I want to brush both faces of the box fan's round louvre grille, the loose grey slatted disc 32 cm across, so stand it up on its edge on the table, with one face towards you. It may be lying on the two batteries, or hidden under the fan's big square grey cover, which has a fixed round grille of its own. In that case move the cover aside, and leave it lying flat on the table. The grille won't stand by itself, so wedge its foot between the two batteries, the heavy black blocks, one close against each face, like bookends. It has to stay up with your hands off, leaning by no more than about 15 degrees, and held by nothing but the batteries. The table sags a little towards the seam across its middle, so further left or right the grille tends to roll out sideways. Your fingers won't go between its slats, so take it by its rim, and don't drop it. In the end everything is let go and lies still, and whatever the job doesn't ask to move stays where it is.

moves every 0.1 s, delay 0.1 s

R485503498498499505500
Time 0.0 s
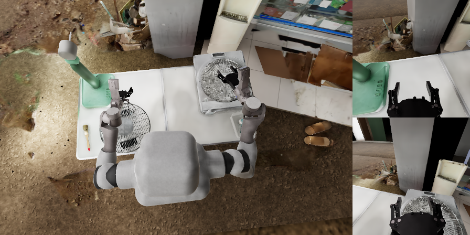C576 R565707365465529589593501536070e587724233 L420737350500556583600502498071e406727222

R470506497495498510500
R462506496495497513500
R463504497495497513500
R463506497495497513500
R463504497496497512500
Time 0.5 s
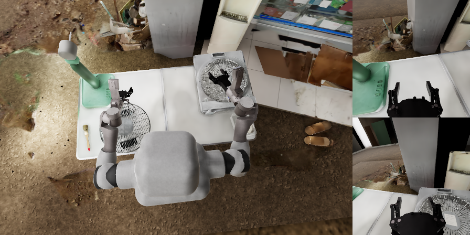C576 R550711363457529585590520538070e579728235 L420737350500556583600502498071e406727222

R462505496495497512500
R462505496495497513500
R462505496495497513500
R463507496494497512500e481504500
R463508495493497512500e484503499
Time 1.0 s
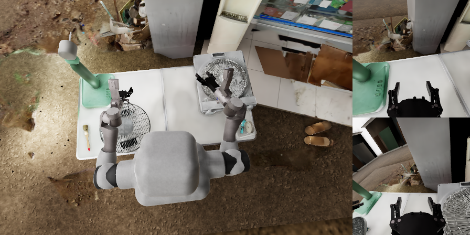C576 R532713361447526581581543540070e566732236 L420737350500556583600502498071e406727222

R465509494494497511500
R465509492494497511500
R465511491493496511500
R469511491493496510500e498500496
R470513489492496509500e505499495
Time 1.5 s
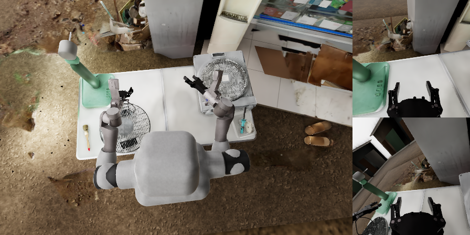C576 R515717358438523575569562538070e558733235 L420737350500556583600502498071e406727222

R469517486491495508500
R472515487492495507500
R474515485492495507500e504499494
R473516483491494508500e510498494
R476518483492494505500
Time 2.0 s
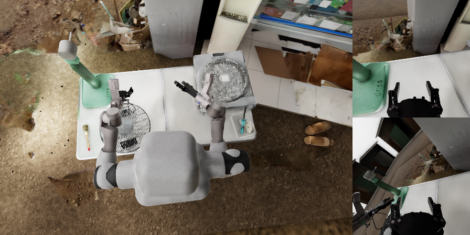C576 R501723352428523566555576534070e558732232 L420737350500556583600502498071e406727222

R478518482492494505500
R476519479491493505500
R479518480491494505500e515498497
R480517479491494504500e521497499
R481523476491492502500
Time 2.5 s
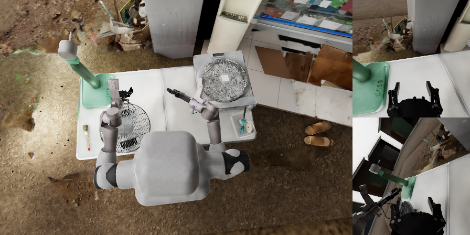C576 R489730343420523554544585528070e560732230 L420737350500556583600502498071e406727222

R481520477492492503500
R482520477491493503500
R480520475490492504500e512498501
R481519477491493504500e516498504
R483522477492492502500
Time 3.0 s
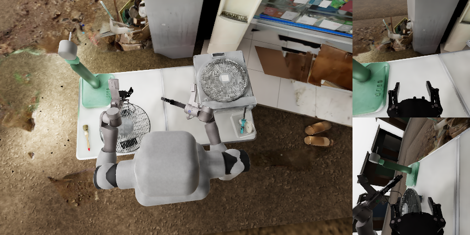C576 R480739331412525539535592520070e564731230 L420737350500556583600502498071e406727222

R481520476491492503500
R482518478491493503500
R481517478491493504500e507500508
R480517478492492504500e510499511
R483519479493492502500
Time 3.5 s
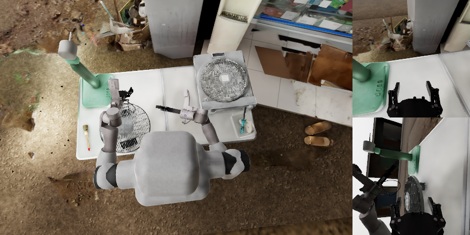C576 R470748320406524524527596509070e567731231 L420737350500556583600502498071e406727222

R490511488495496501500
R492508490496497502500
R491507489496496502500e509499509
R491509488496496501500e511499511
R494509491497497500500
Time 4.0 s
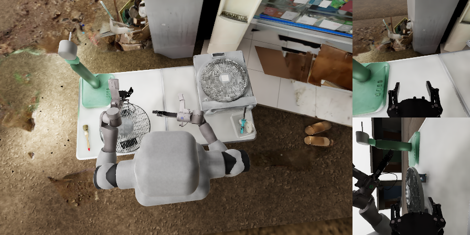C576 R465753313403522514523597503070e569731235 L420737350500556583600502498071e406727222

R494507493497497501500
R495505495498498501500
R495503495498498501500e507499508
R495503494498498501500e508498508
R497506494498498500500
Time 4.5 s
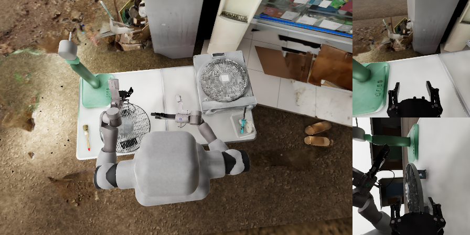C576 R462756310403521510521598500070e571731237 L420737350500556583600502498071e406727222

R497504496
R498502498
Re503499504
Re503499504
hold
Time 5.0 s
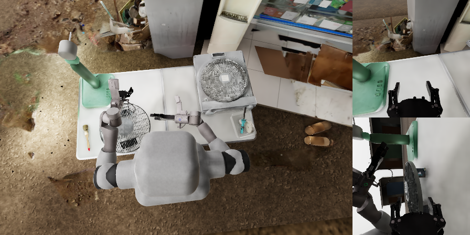C576 R461757309403521508521598498070e571731239 L420737350500556583600502498071e406727222

hold
hold
R487507501500494504500
R473513503500488509500
R478512505500491506500
R476507505500496502500
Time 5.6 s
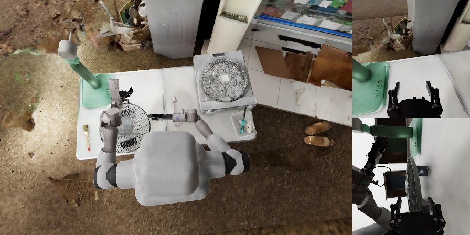C576 R455760309401514499514599500070e569731247 L420737350500556583600502498071e406727222

R469505501e482501518
R475502499e487500513
R483501499
R485502501
R489501499501499500460
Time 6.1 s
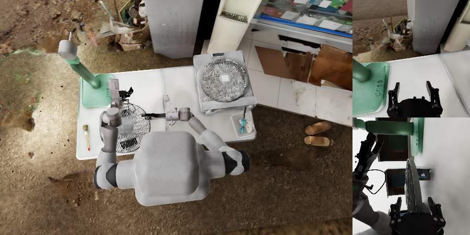C576 R445762309401512496512599500070e563732254 L420737350500556583600502498071e406727222

R496501500501499500460
R499500501500500500460
R500501500500500500461
R500500500500500500473
R500502500500500499477
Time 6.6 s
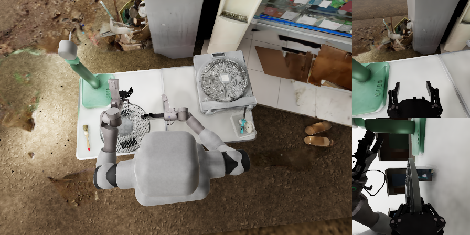C576 R443762309401511496511599500024e561732255 L420737350500556583600502498071e406727222

R500502500500500499477
R500502500500500499477
R500488500500500504490
R500475500500500508490
R500465500499500512490
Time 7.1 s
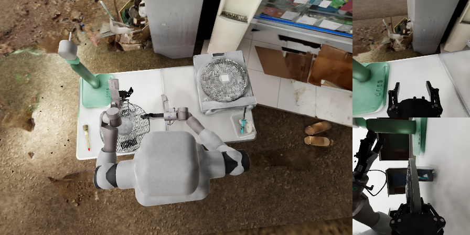C576 R443760309401509495509600501022e561732255 L420737350500556583600502498071e406727222

R501464500499500512481
R500473501500500509481
R500486501500500504481
R500494501
R500493501
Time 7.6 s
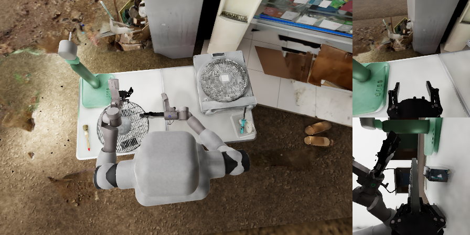C576 R443751309400499495499600500020e561732254 L420737350500556583600502498071e406727222

R500493501
R500493501
R500495500
R500496500
R500498500
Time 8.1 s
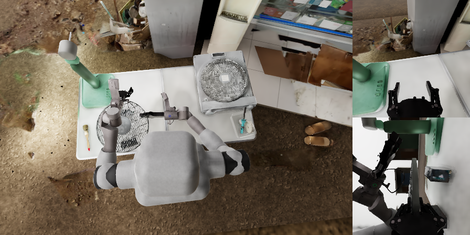C576 R443750309400498495498600500020e562732254 L420737350500556583600502498071e406727222

hold
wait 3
R514498506499501499490
R528495511497502498490
R535495516497502496490
R523496510498501497490
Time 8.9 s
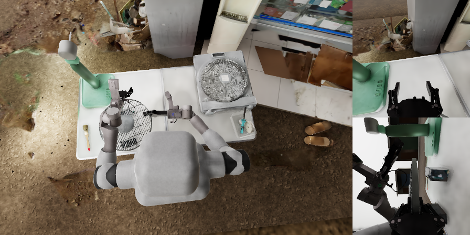C576 R450748312400499496499600497020e565731254 L420737350500556583600502498071e406727222

R523495510499501498490 Le489495501
R529495511498501497490e527492506 Le487494501
R535495516498502496490e533489508
R524498510499501496490
R523496509499501497490
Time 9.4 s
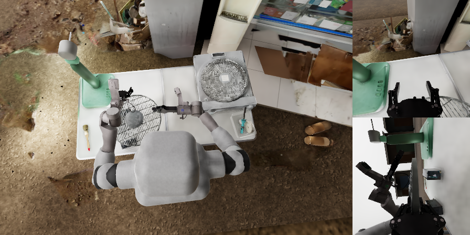C576 R463745318400503499504600493020e576728255 L420737350500556583600502498071e403726222

R529494511498501497490 Le488494501
R535495515497502496490e531484510 Le486492501
R524497510498501497490e527484511
R524498510500500496490
R528495511499501496490
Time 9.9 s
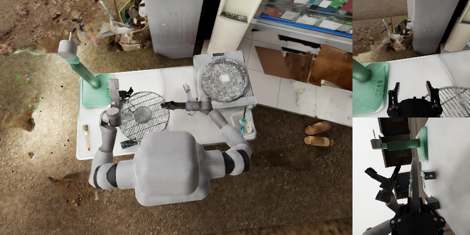C576 R476743323400508501507599488020e587722258 L420737350500556583600502498071e400724222

R534493516499502496490
R521495510e520483510 Le487492501
R520494512501500496490e521480512 L497502495498506502500e471480497
R526493513502500495490 L494504491496512504500
R526491516503501495490 L492504490496510504500
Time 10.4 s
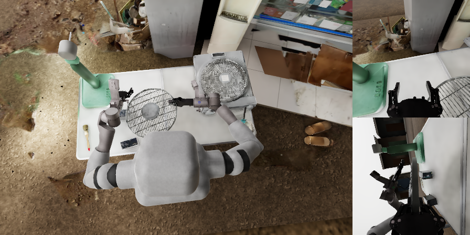C576 R489740328401513502513598486020e596715261 L421738349505558581600503492071e394719222

R525489516505501495490 L490505489496511504500
R525485518508500494490e518478511 L491507487495515504500e459454492
R518489514506500496490e515480511 L489505491497510504500e470464496
R513488514510499495490 L489505490496510504500
R513486516513498493490 L493506487495514504500
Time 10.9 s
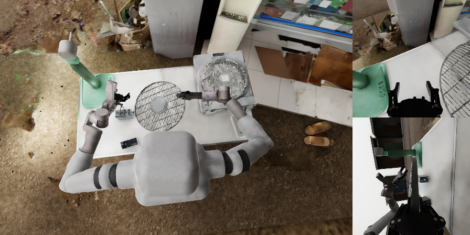C576 R500735336402520504520598496020e604707265 L418740344519564575595507470071e378703219

R514477522518499493490 L486506486495516506500
R511475522520499493490e509482511 L487507485494517506500
R509476520519498493490e509480512 L486507486494517506500
R510477520519497492490 L487506486495516506500
R509477521520498492490 L488508485494516506500
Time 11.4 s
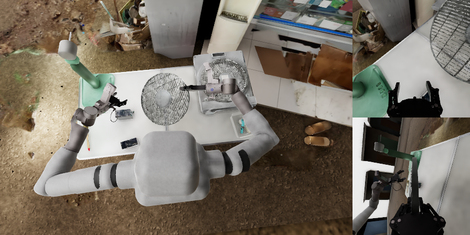C576 R505726345405531508532591525020e607700269 L414743337534572560580511441071e368684219

R509476521520498493490 L489509485494517505500
R510475521520498493490 L488506488495517505500
R510475522520499493490e506482509 L488505488495516505500
R509474522519498492490e505481511 L490504488495516504500
R509476521518497491490 L490504489496516504500
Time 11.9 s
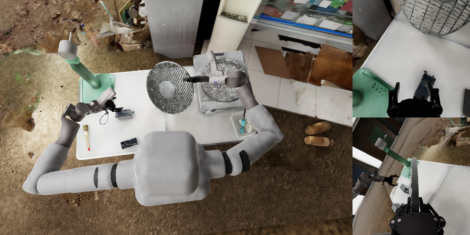C576 R510715354409539516541573555020e608694273 L409748328543582539556509418071e366676223

R508474523518495491490 L491503490496516504500
R508474524517495491490 L492503489495517504500
R506471525516494490490 L493503490496517503500
R505471525515493490490 L493503491496516503500
R504471525513493490490 L494503491496515503500
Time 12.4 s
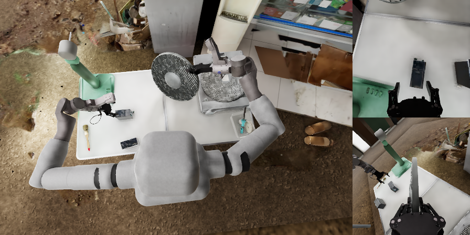C576 R513704364415549519544546577020e607687281 L404751320544589516527504404071e367680228

R503475521511493491490 L496502493497513502500e500498512
R502478518509494492490 L497502495498510501500e498493510
R502486512506498496490 L497500497499506501500
R501488511505498497490 L499498501
R502491510505498496490e498484508 L501498501
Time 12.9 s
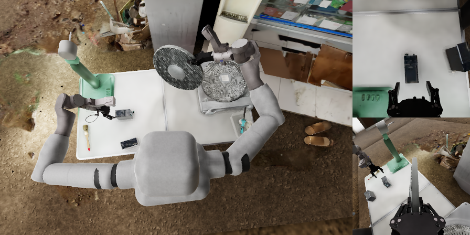C576 R514695371420557518540529587020e603679290 L402753316541591503509499400071e367681232

R502489511505498496490e498483508 Le498490500
R503490509504498496490 Le497489501
R503491509504499497490 L499498501
R501491508504499497490
R502493508504499497490
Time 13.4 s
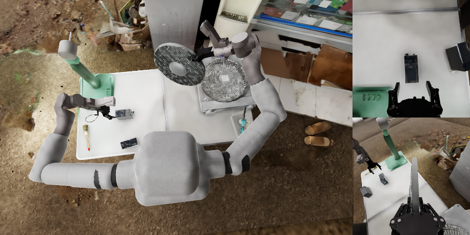C576 R515692374422561518538522590020e602674293 L402752316542591503509500400071e366679233

R501493508503498497490
R501495506
R501496505 Le498493501
R502498503 Le499493501
R501499503
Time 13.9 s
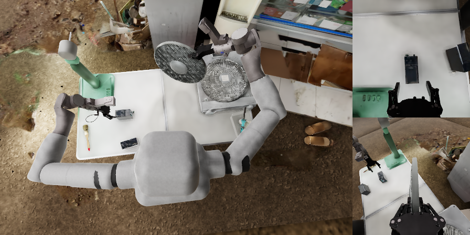C576 R515690375424562517536519591020e601671295 L402752316542591504509500400071e366677233

R501499503
R501499503
R501500502
hold
hold
hold
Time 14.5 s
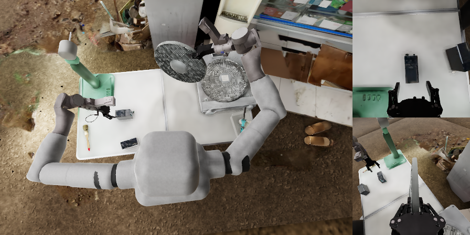C576 R515690376424562518536518591020e601671295 L402752316542591504509500400071e366677233

hold
L507513501500499500500
L514527502
L517531500499499500500
L516530500
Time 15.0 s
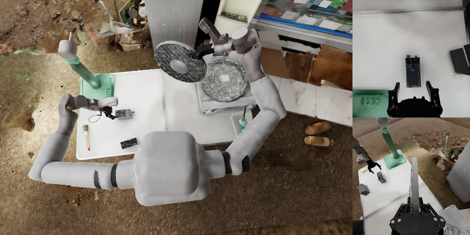C576 R515690376424562518536518591020e601671295 L405758318542591505510501401071e366679234

L514529500
L514527499
L508516499e501502506
L506512499e500499505
L505511500
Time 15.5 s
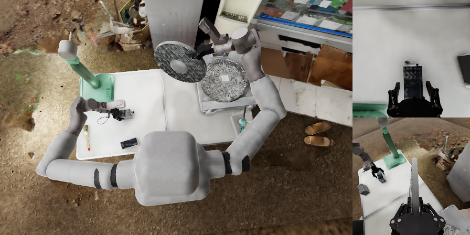C576 R515690376424562518536518591020e601671295 L411770318542591505511500401071e368684237

L504508500
L503504500500500500460
L500501500500500500460
L501501499500500500460
L501501499500500500460
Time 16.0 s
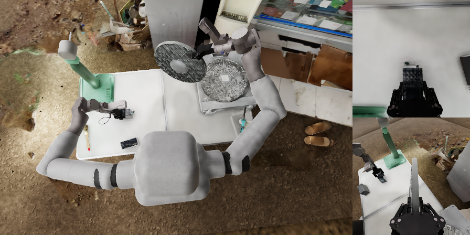C576 R515690376424562518536518591020e601671295 L412772318542591505511500401051e368684238

L501501500500500500460
L501501500500500500460
L500489499
L500477499
L501479501
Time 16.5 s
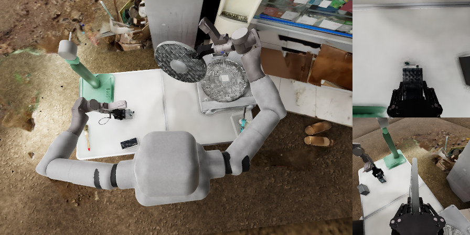C576 R515690376424562518536518591020e601671295 L412771317542591504511499401051e368684238

L500487507
L501495504
L501495503
L500495503
L501495503
L500496503
L500498502
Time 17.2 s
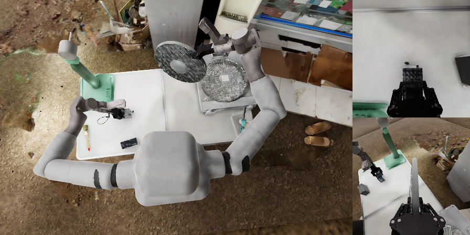C576 R515690376424562518536518591020e601671295 L412767317542591504511500401051e368682237

hold
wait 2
L513500507
L527500514
L537501517
L527501510
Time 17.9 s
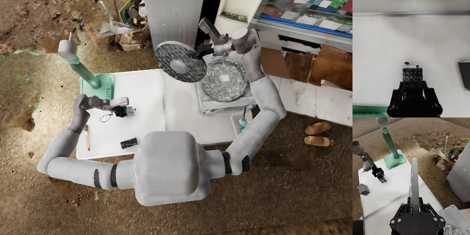C576 R515690376424562518536518591020e601671295 L418766321541591505512500401051e369685240

L525501510
L529502514
L537502517e511508527
L526501511e506501520
L523501511
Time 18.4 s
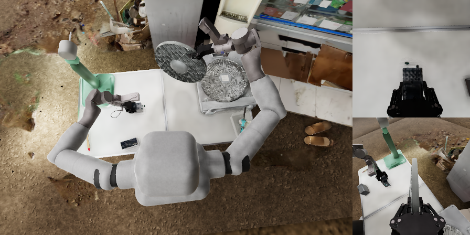C576 R515690376424562518536518591020e601671295 L432767328542591505511500401051e373691250

L528502514
L537502517
L525501512
L524501511e510500520
L528502514e514500524
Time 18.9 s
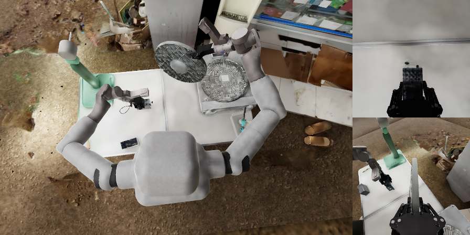C576 R515690376424562518536518591020e601671295 L444767334542591505512500401051e379694259

L536501517
L525501511
L524502511
L528502514
L536501517
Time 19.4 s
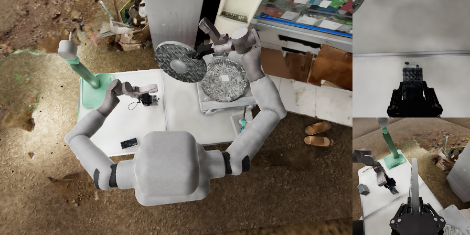C576 R515690376424562518536518591020e601671295 L457767341542591505512500401051e386695269

L525501512e516497519
L524502512e516496519
L527502514
L536501517
L524501511
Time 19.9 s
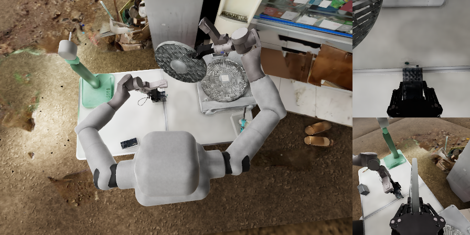C576 R515690376424562518536518591020e601671295 L471768348542591505512500401051e395696278

L512506506
L506511503
L505514501
L503515499
L501511499
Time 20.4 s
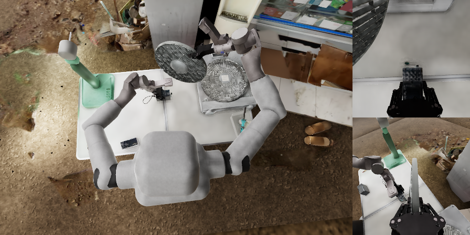C576 R515690376424562518536518591020e601671295 L477771351542591505512500401051e401697282

L501505498
L502503498500501500514
L502503498500501500513
L501502498499500501511
L500503498
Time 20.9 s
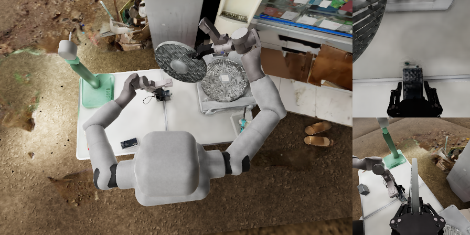C576 R515690376424562518536518591020e601671295 L477772351542590505511500401061e402698282

L500503499
L499503499
L500502499
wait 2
L497480499
L494460499
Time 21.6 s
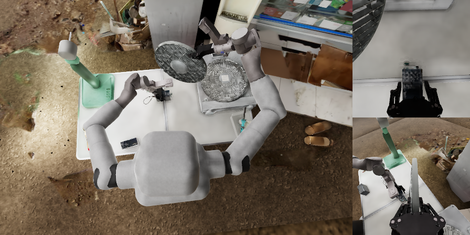C576 R515690376424562518536518591020e601671295 L477772351541591504511499401062e401697282

L488458493502500499500
L482467484502499498500e468482486
L478484474e466488478
L476493472501498500500
L479498469500498499500
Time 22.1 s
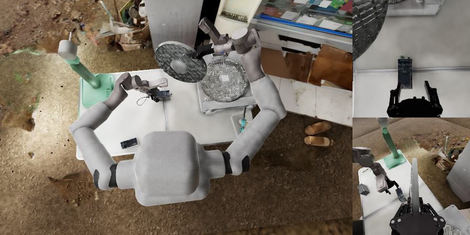C576 R515690376424562518536518591020e601671295 L470758343543590506512500401062e390691276

L479498469500498498500
L478497470500498498500
L478498470500497499500
L479498470
L479498468500498499500
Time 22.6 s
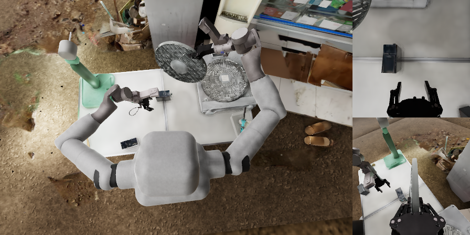C576 R515690376424562518536518591020e601671295 L459757328544589507516500401062e378689261

L479497469500498498500
L479498469
L478498470500498499500
L478498470500497499500
L478498469501498499505
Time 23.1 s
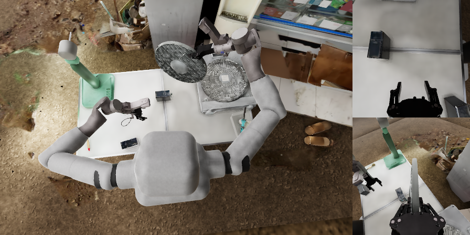C576 R515690376424562518536518591020e601671295 L449756313546588509519500402062e369682244

L478498468500498499505
L478498469
L478498470500498499500
L478498469
L477500467499497500500
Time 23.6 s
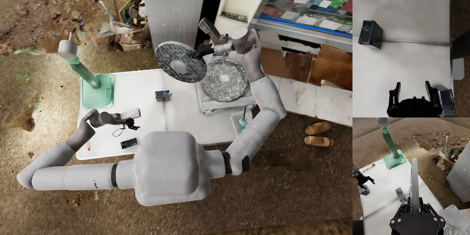C576 R515690376424562518536518591020e601671295 L439755299548587512522501402066e365667227

L478499468499497499500
L478499467
L477500468500498500500
L478499468500497499500
L478499467499497499500
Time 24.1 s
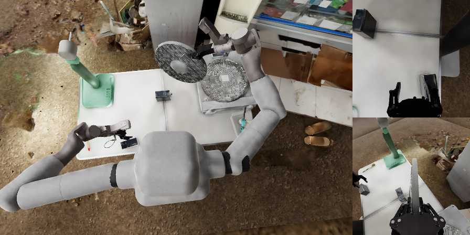C576 R515690376424562518536518591020e601671295 L428754284549586514525501403066e367650214

L479499470499497500500
L487500480
L490500484
L491499485500499499500
L489500485
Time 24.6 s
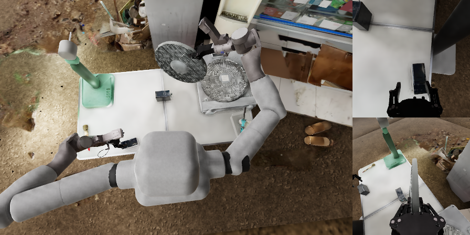C576 R515690376424562518536518591020e601671295 L421753273550585515528501404066e372638207

L489500488
L492500490
L493500492
L494500493500499500500
L494500494
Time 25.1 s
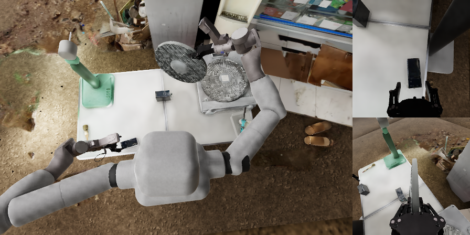C576 R515690376424562518536518591020e601671295 L417753268550585515528500404066e374634205

L494500493
L495500494499499500500
L496500497
L498500499
hold
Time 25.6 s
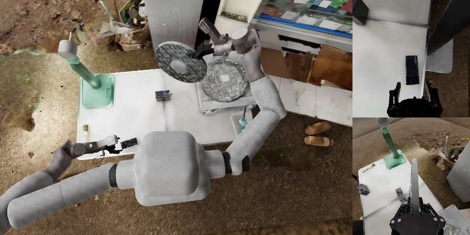C576 R515690376424562518536518591020e601671295 L415753266550585515529500404066e375633205

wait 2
L507512502
L515525504500498500500
L519527503
L519526503
L517526504
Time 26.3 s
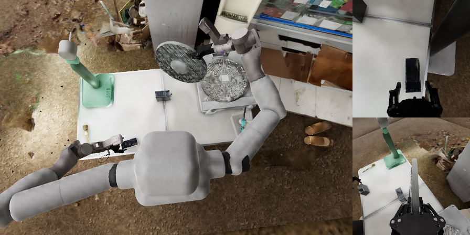C576 R515690376424562518536518591020e601671295 L420762267550585517532500405066e371639209

L516523503
L510513501
L507509501
L506511502
L505508501500500500460
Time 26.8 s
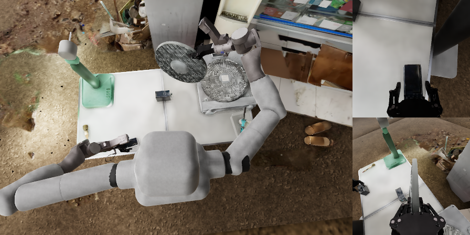C576 R515690376424562518536518591020e601671295 L425770269550585516531500405066e367648214

L503503500500500500460
L501501500500500500460
L501501499500501500460
L501501499500501500460
L501501500500500500460
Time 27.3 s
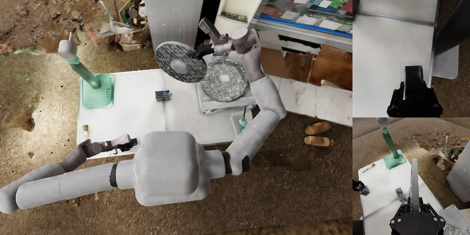C576 R515690376424562518536518591020e601671295 L426771269550585517532500405047e367649214

L501489500
L501477499
L502480502
L502490506
L502496504
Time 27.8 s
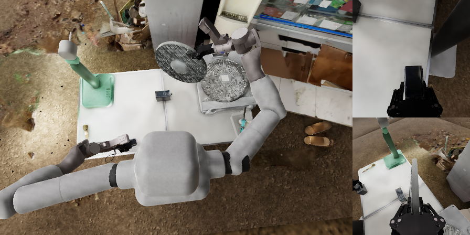C576 R515690376424562518536518591020e601671295 L426766268549585516532499405047e368645212

L502497503
L502497503
L503497503
L502497503
L501498502
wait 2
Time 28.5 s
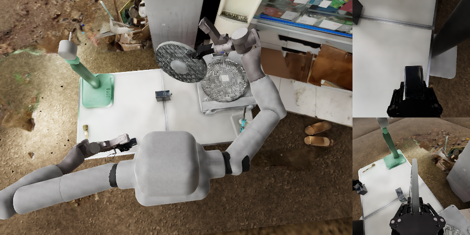C576 R515690376424562518536518591020e601671295 L426766268550585516532500405047e368646212

hold
L510500511500502500490
L520501522
L528500530501503499490
L521499520501503499490
L519499521501503499490
L521501524
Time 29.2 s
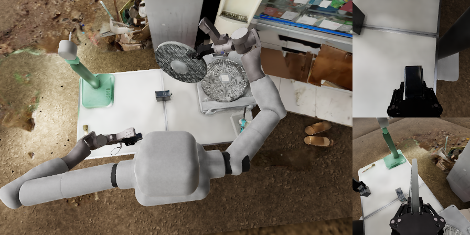C576 R515690376424562518536518591020e601671295 L434766278550585514528500404047e366655217

L527500530501503499490
L519500521
L518500521501502500490
Re503495498 L521501524500502500490
Re503494498 L527499530501503499490
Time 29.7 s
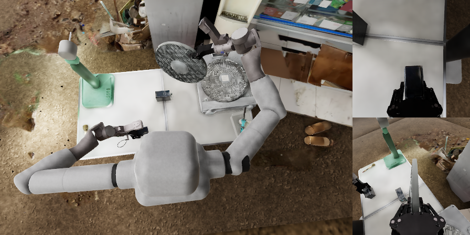C576 R515690376424562518536518592020e601671295 L444766288551585512525499403047e365667226

R502499501 L518499522
L518500522501502500490
L521502525500503501490
L527500531501503500490
L518499522
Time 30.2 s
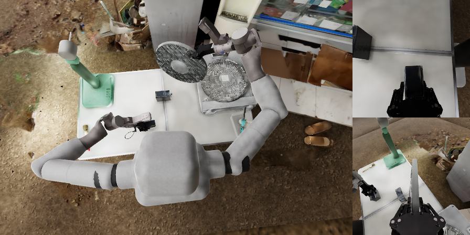C576 R515690376424562518536518592020e601670295 L455767300552585510520499402047e367680238

L518499521501502500490
L521501525500503500490
L527500531501503500490e519526530
L517500522e514518520
L519499521500501499490
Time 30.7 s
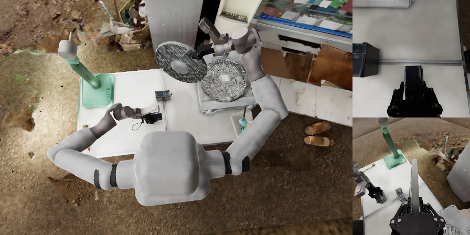C576 R515690376424562518536518592020e601670295 L465767311552585509516500401047e374690251

L521501524499502500490
L526500530501503500490
L518500521
L518502520500502500490
L521505524
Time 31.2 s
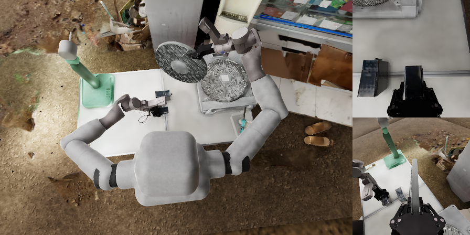C576 R515690376424562518536518592020e601669295 L475767322553585507513500401047e381695262

Re503496498 L517503519501502500490
Re503495498 L507505508
L500510501
L501512500
L501512500
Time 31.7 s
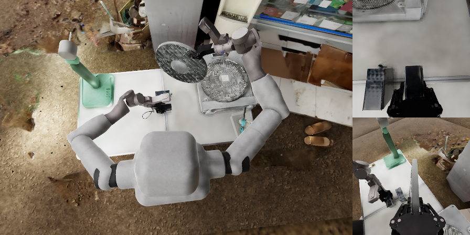C576 R515690376424562518536518592020e602668295 L479770328553585506511500401047e386697268

L501507500
L501503500
L500503500499500501514
L500503500499500501513
L500502500500499501511
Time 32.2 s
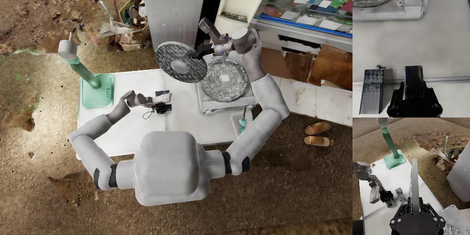C576 R515690376424562518536518592020e602668295 L480771328553584506511500401052e387698268

L499503499
L499502498
L499501499
hold
hold
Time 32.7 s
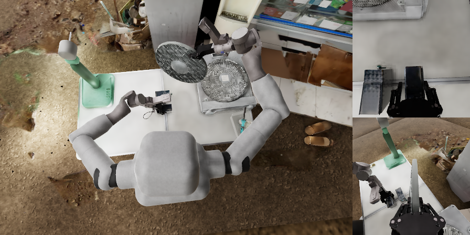C576 R515690376424562518536518592020e602668295 L480772328553585506511500401058e387698268

hold
L498486500
L495471500
L496465502
R491500487502496500490 L493471498501497498494
R483500474503491500490 L489477492501493497494
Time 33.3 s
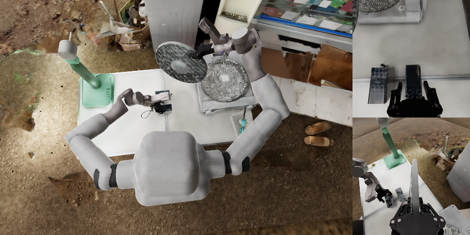C576 R515690376424562518536517592020e602668295 L478763327553585506512500401057e384695266

R483501475502491500490 L490486492501494498500
R484501476502491500490 L489494487502491496486
R482502472502489500490 L485498482502486495486
R484502475501490500490 L484501481500489496491
R485502476502491500490 L486500481501489496485
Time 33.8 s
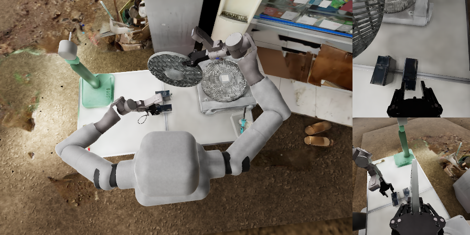C576 R507689363421561508520513597020e603669293 L472758322555581518529502404041e376694253

R482502472503490500490 L484499482502486495486
R484502475502491499490 L486502481501489496491
R485502476502491499490 L486501482501489496485
R484501476502491500490 L486500483501488495486
R483501475502490500490 L486502482501489496491
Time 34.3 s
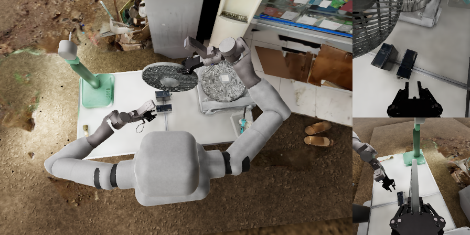C576 R499689352421561499506509599020e603669293 L465757314556576533549502413019e370689238

R490502485501494500490 L492501489500494498500
R492502488501496499490 L494501490500496498486
R492501487501496500490 L494499493501495498486
R491501487501495500490 L493501491500494498494
R493501489500496500490 L495500493500495498500
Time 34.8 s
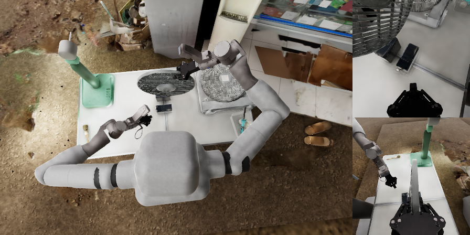C576 R495689345421561493496506600020e602669294 L460758309555573541559501420000e367683230

R494502491500496499490 L495500494500496499500
R494501491500497499490e499494501 L496500495500497499500
R494500492501497500490e500494501 L497500495500497498500
R495500493501497500490 L496500495500497498500
R497501494 L497501494500497499500
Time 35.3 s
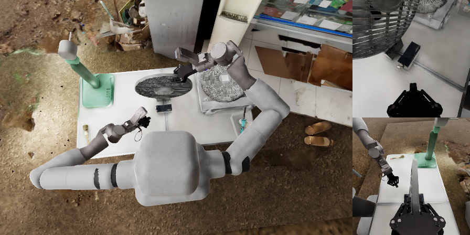C576 R492690341422562489491506599020e601668295 L458757307554571546565500424000e366679227

R498501496 L498501496
R498500497 L501500497
hold
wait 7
R493509501500497500490 L508508503501497499500
R487518503499495500490 L517515506502495498500
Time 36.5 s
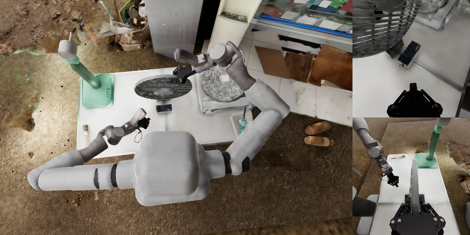C576 R491690340422562488489505599020e601668295 L458758306553570548567500426000e367679226

R491531502498497499490 L524519505502495497500
R497537501 L523519506502494497500
R501527501 L516513503501496498500
R502527503 L516512503500496498500
R501532508 L517515507502495499500
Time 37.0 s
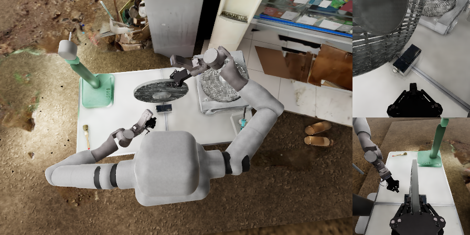C576 R487702340423561484485506599020e598672297 L466765309550567555573500432000e372693229

R502528505 L515512504501497498500
R501520501 L515513504500497498500
R500516502 L516514509501496499500
R501517502 L518516511
R501514501 L515516513
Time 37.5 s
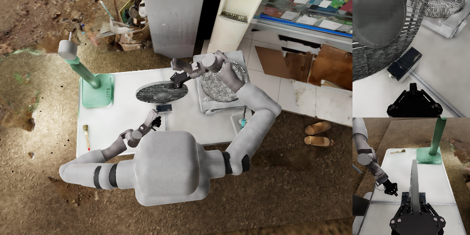C576 R487712342423562485485506599020e598675297 L474772313548565559578500437000e378704231

R501508501 L513514516
R501505500 L512512516
R501502500 L508508511
R501502501 L502503510
R501502501 L500500512
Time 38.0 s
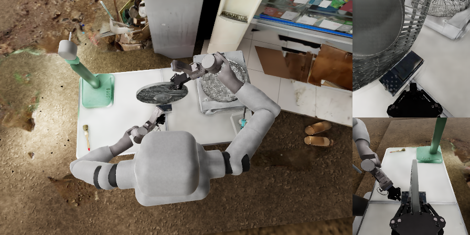C576 R487715342423562484485507599020e597676297 L479777318548565559578500438000e384712235

L499499514
L499499514
L498499512
L498498512
L498498512
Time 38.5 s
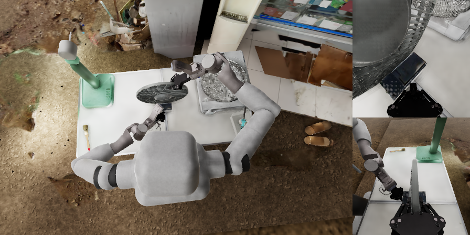C576 R488715342423562485486507599020e597676297 L479778323548565559578499437000e385712237

L498498512
Re501495501 L498498511
Re501495501 L499498507
L499498506
L499498505
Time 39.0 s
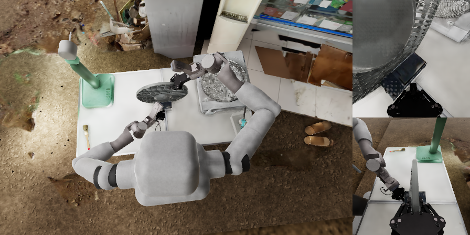C576 R487716342423562485486506599020e597675297 L479778325548565558578499437000e386713238

L499498505
L498498505
L498498505
L498498504
L499498504
L499498503
L499499502
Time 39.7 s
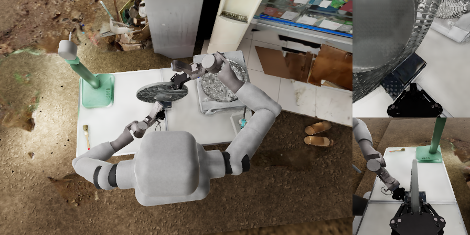C576 R488715343423562485486506599020e598675297 L479778326548565559578499437000e386713238

L499499502
hold
hold
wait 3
R500500499500500500540 L495496486
R500500499500500500540 L491493473
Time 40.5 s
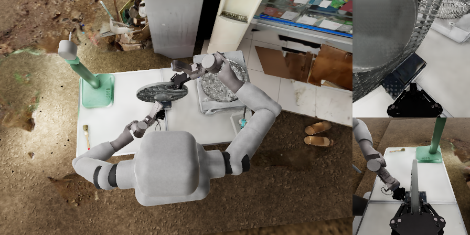C576 R487715342423562485486506599023e598675297 L478777326548565560578500438000e385712238

R500501501500500500535 L487492467
R501501502500500500515 L486493467
R501501502 L482490475
L480488478
R510491503 L479487480
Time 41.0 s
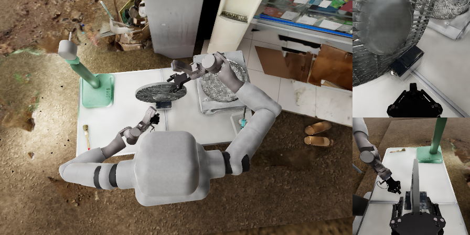C576 R488715342423561484485507599060e598675297 L469770317547564561579501438000e377702231

R520481504 L479487480
R526474508 L479487480
R525473509 L479487480
R523474508 L488494485
R519477507 L498502489
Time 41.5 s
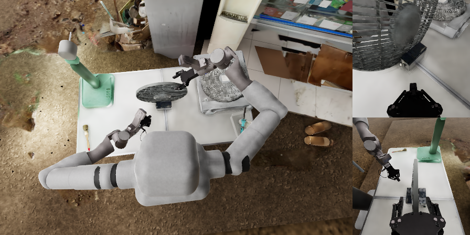C576 R497706344423562483484507599060e601671294 L457762312547564561579502438000e369687226

R515481505 L504504491
R509488503 L504504492
R507490503e504489498 L503504492
R507490503e504488498 L503504492
R509490504 L502504494
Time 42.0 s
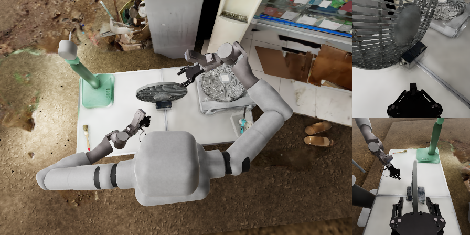C576 R503700345423561484485507599060e604668293 L457762311547564561578501438000e368685225

R507491502 L502503496
R506493502 L501502497
R506493502
R506492502
R505492502e503490498
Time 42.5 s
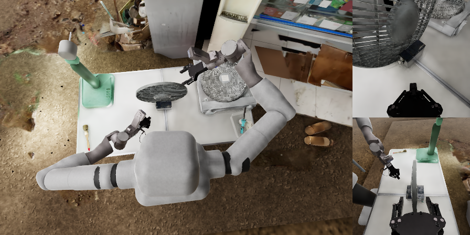C576 R506697346423562484485507599060e605665292 L457762309548565560578500437000e368685225

R503495502e502490498
R503498503
R501498502
R501498501
hold
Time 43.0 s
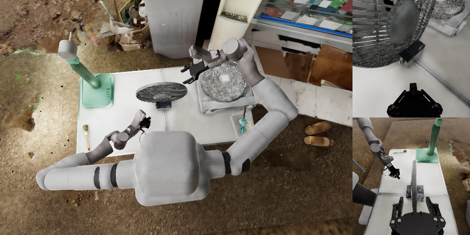C576 R507695346423562484485507599060e605663292 L457762309548565560578500437000e368685225

hold
hold
hold
hold
hold
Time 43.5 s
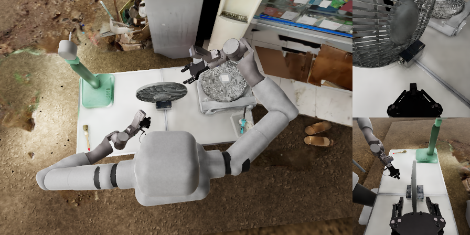C576 R507695346423562484485507599060e605662292 L457762309548565560578500437000e368685225

hold
hold
hold
hold
hold
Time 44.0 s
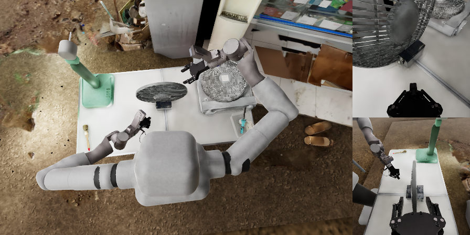C576 R507695346423562484485507599060e605662291 L457762309548565560578500437000e368685225

done
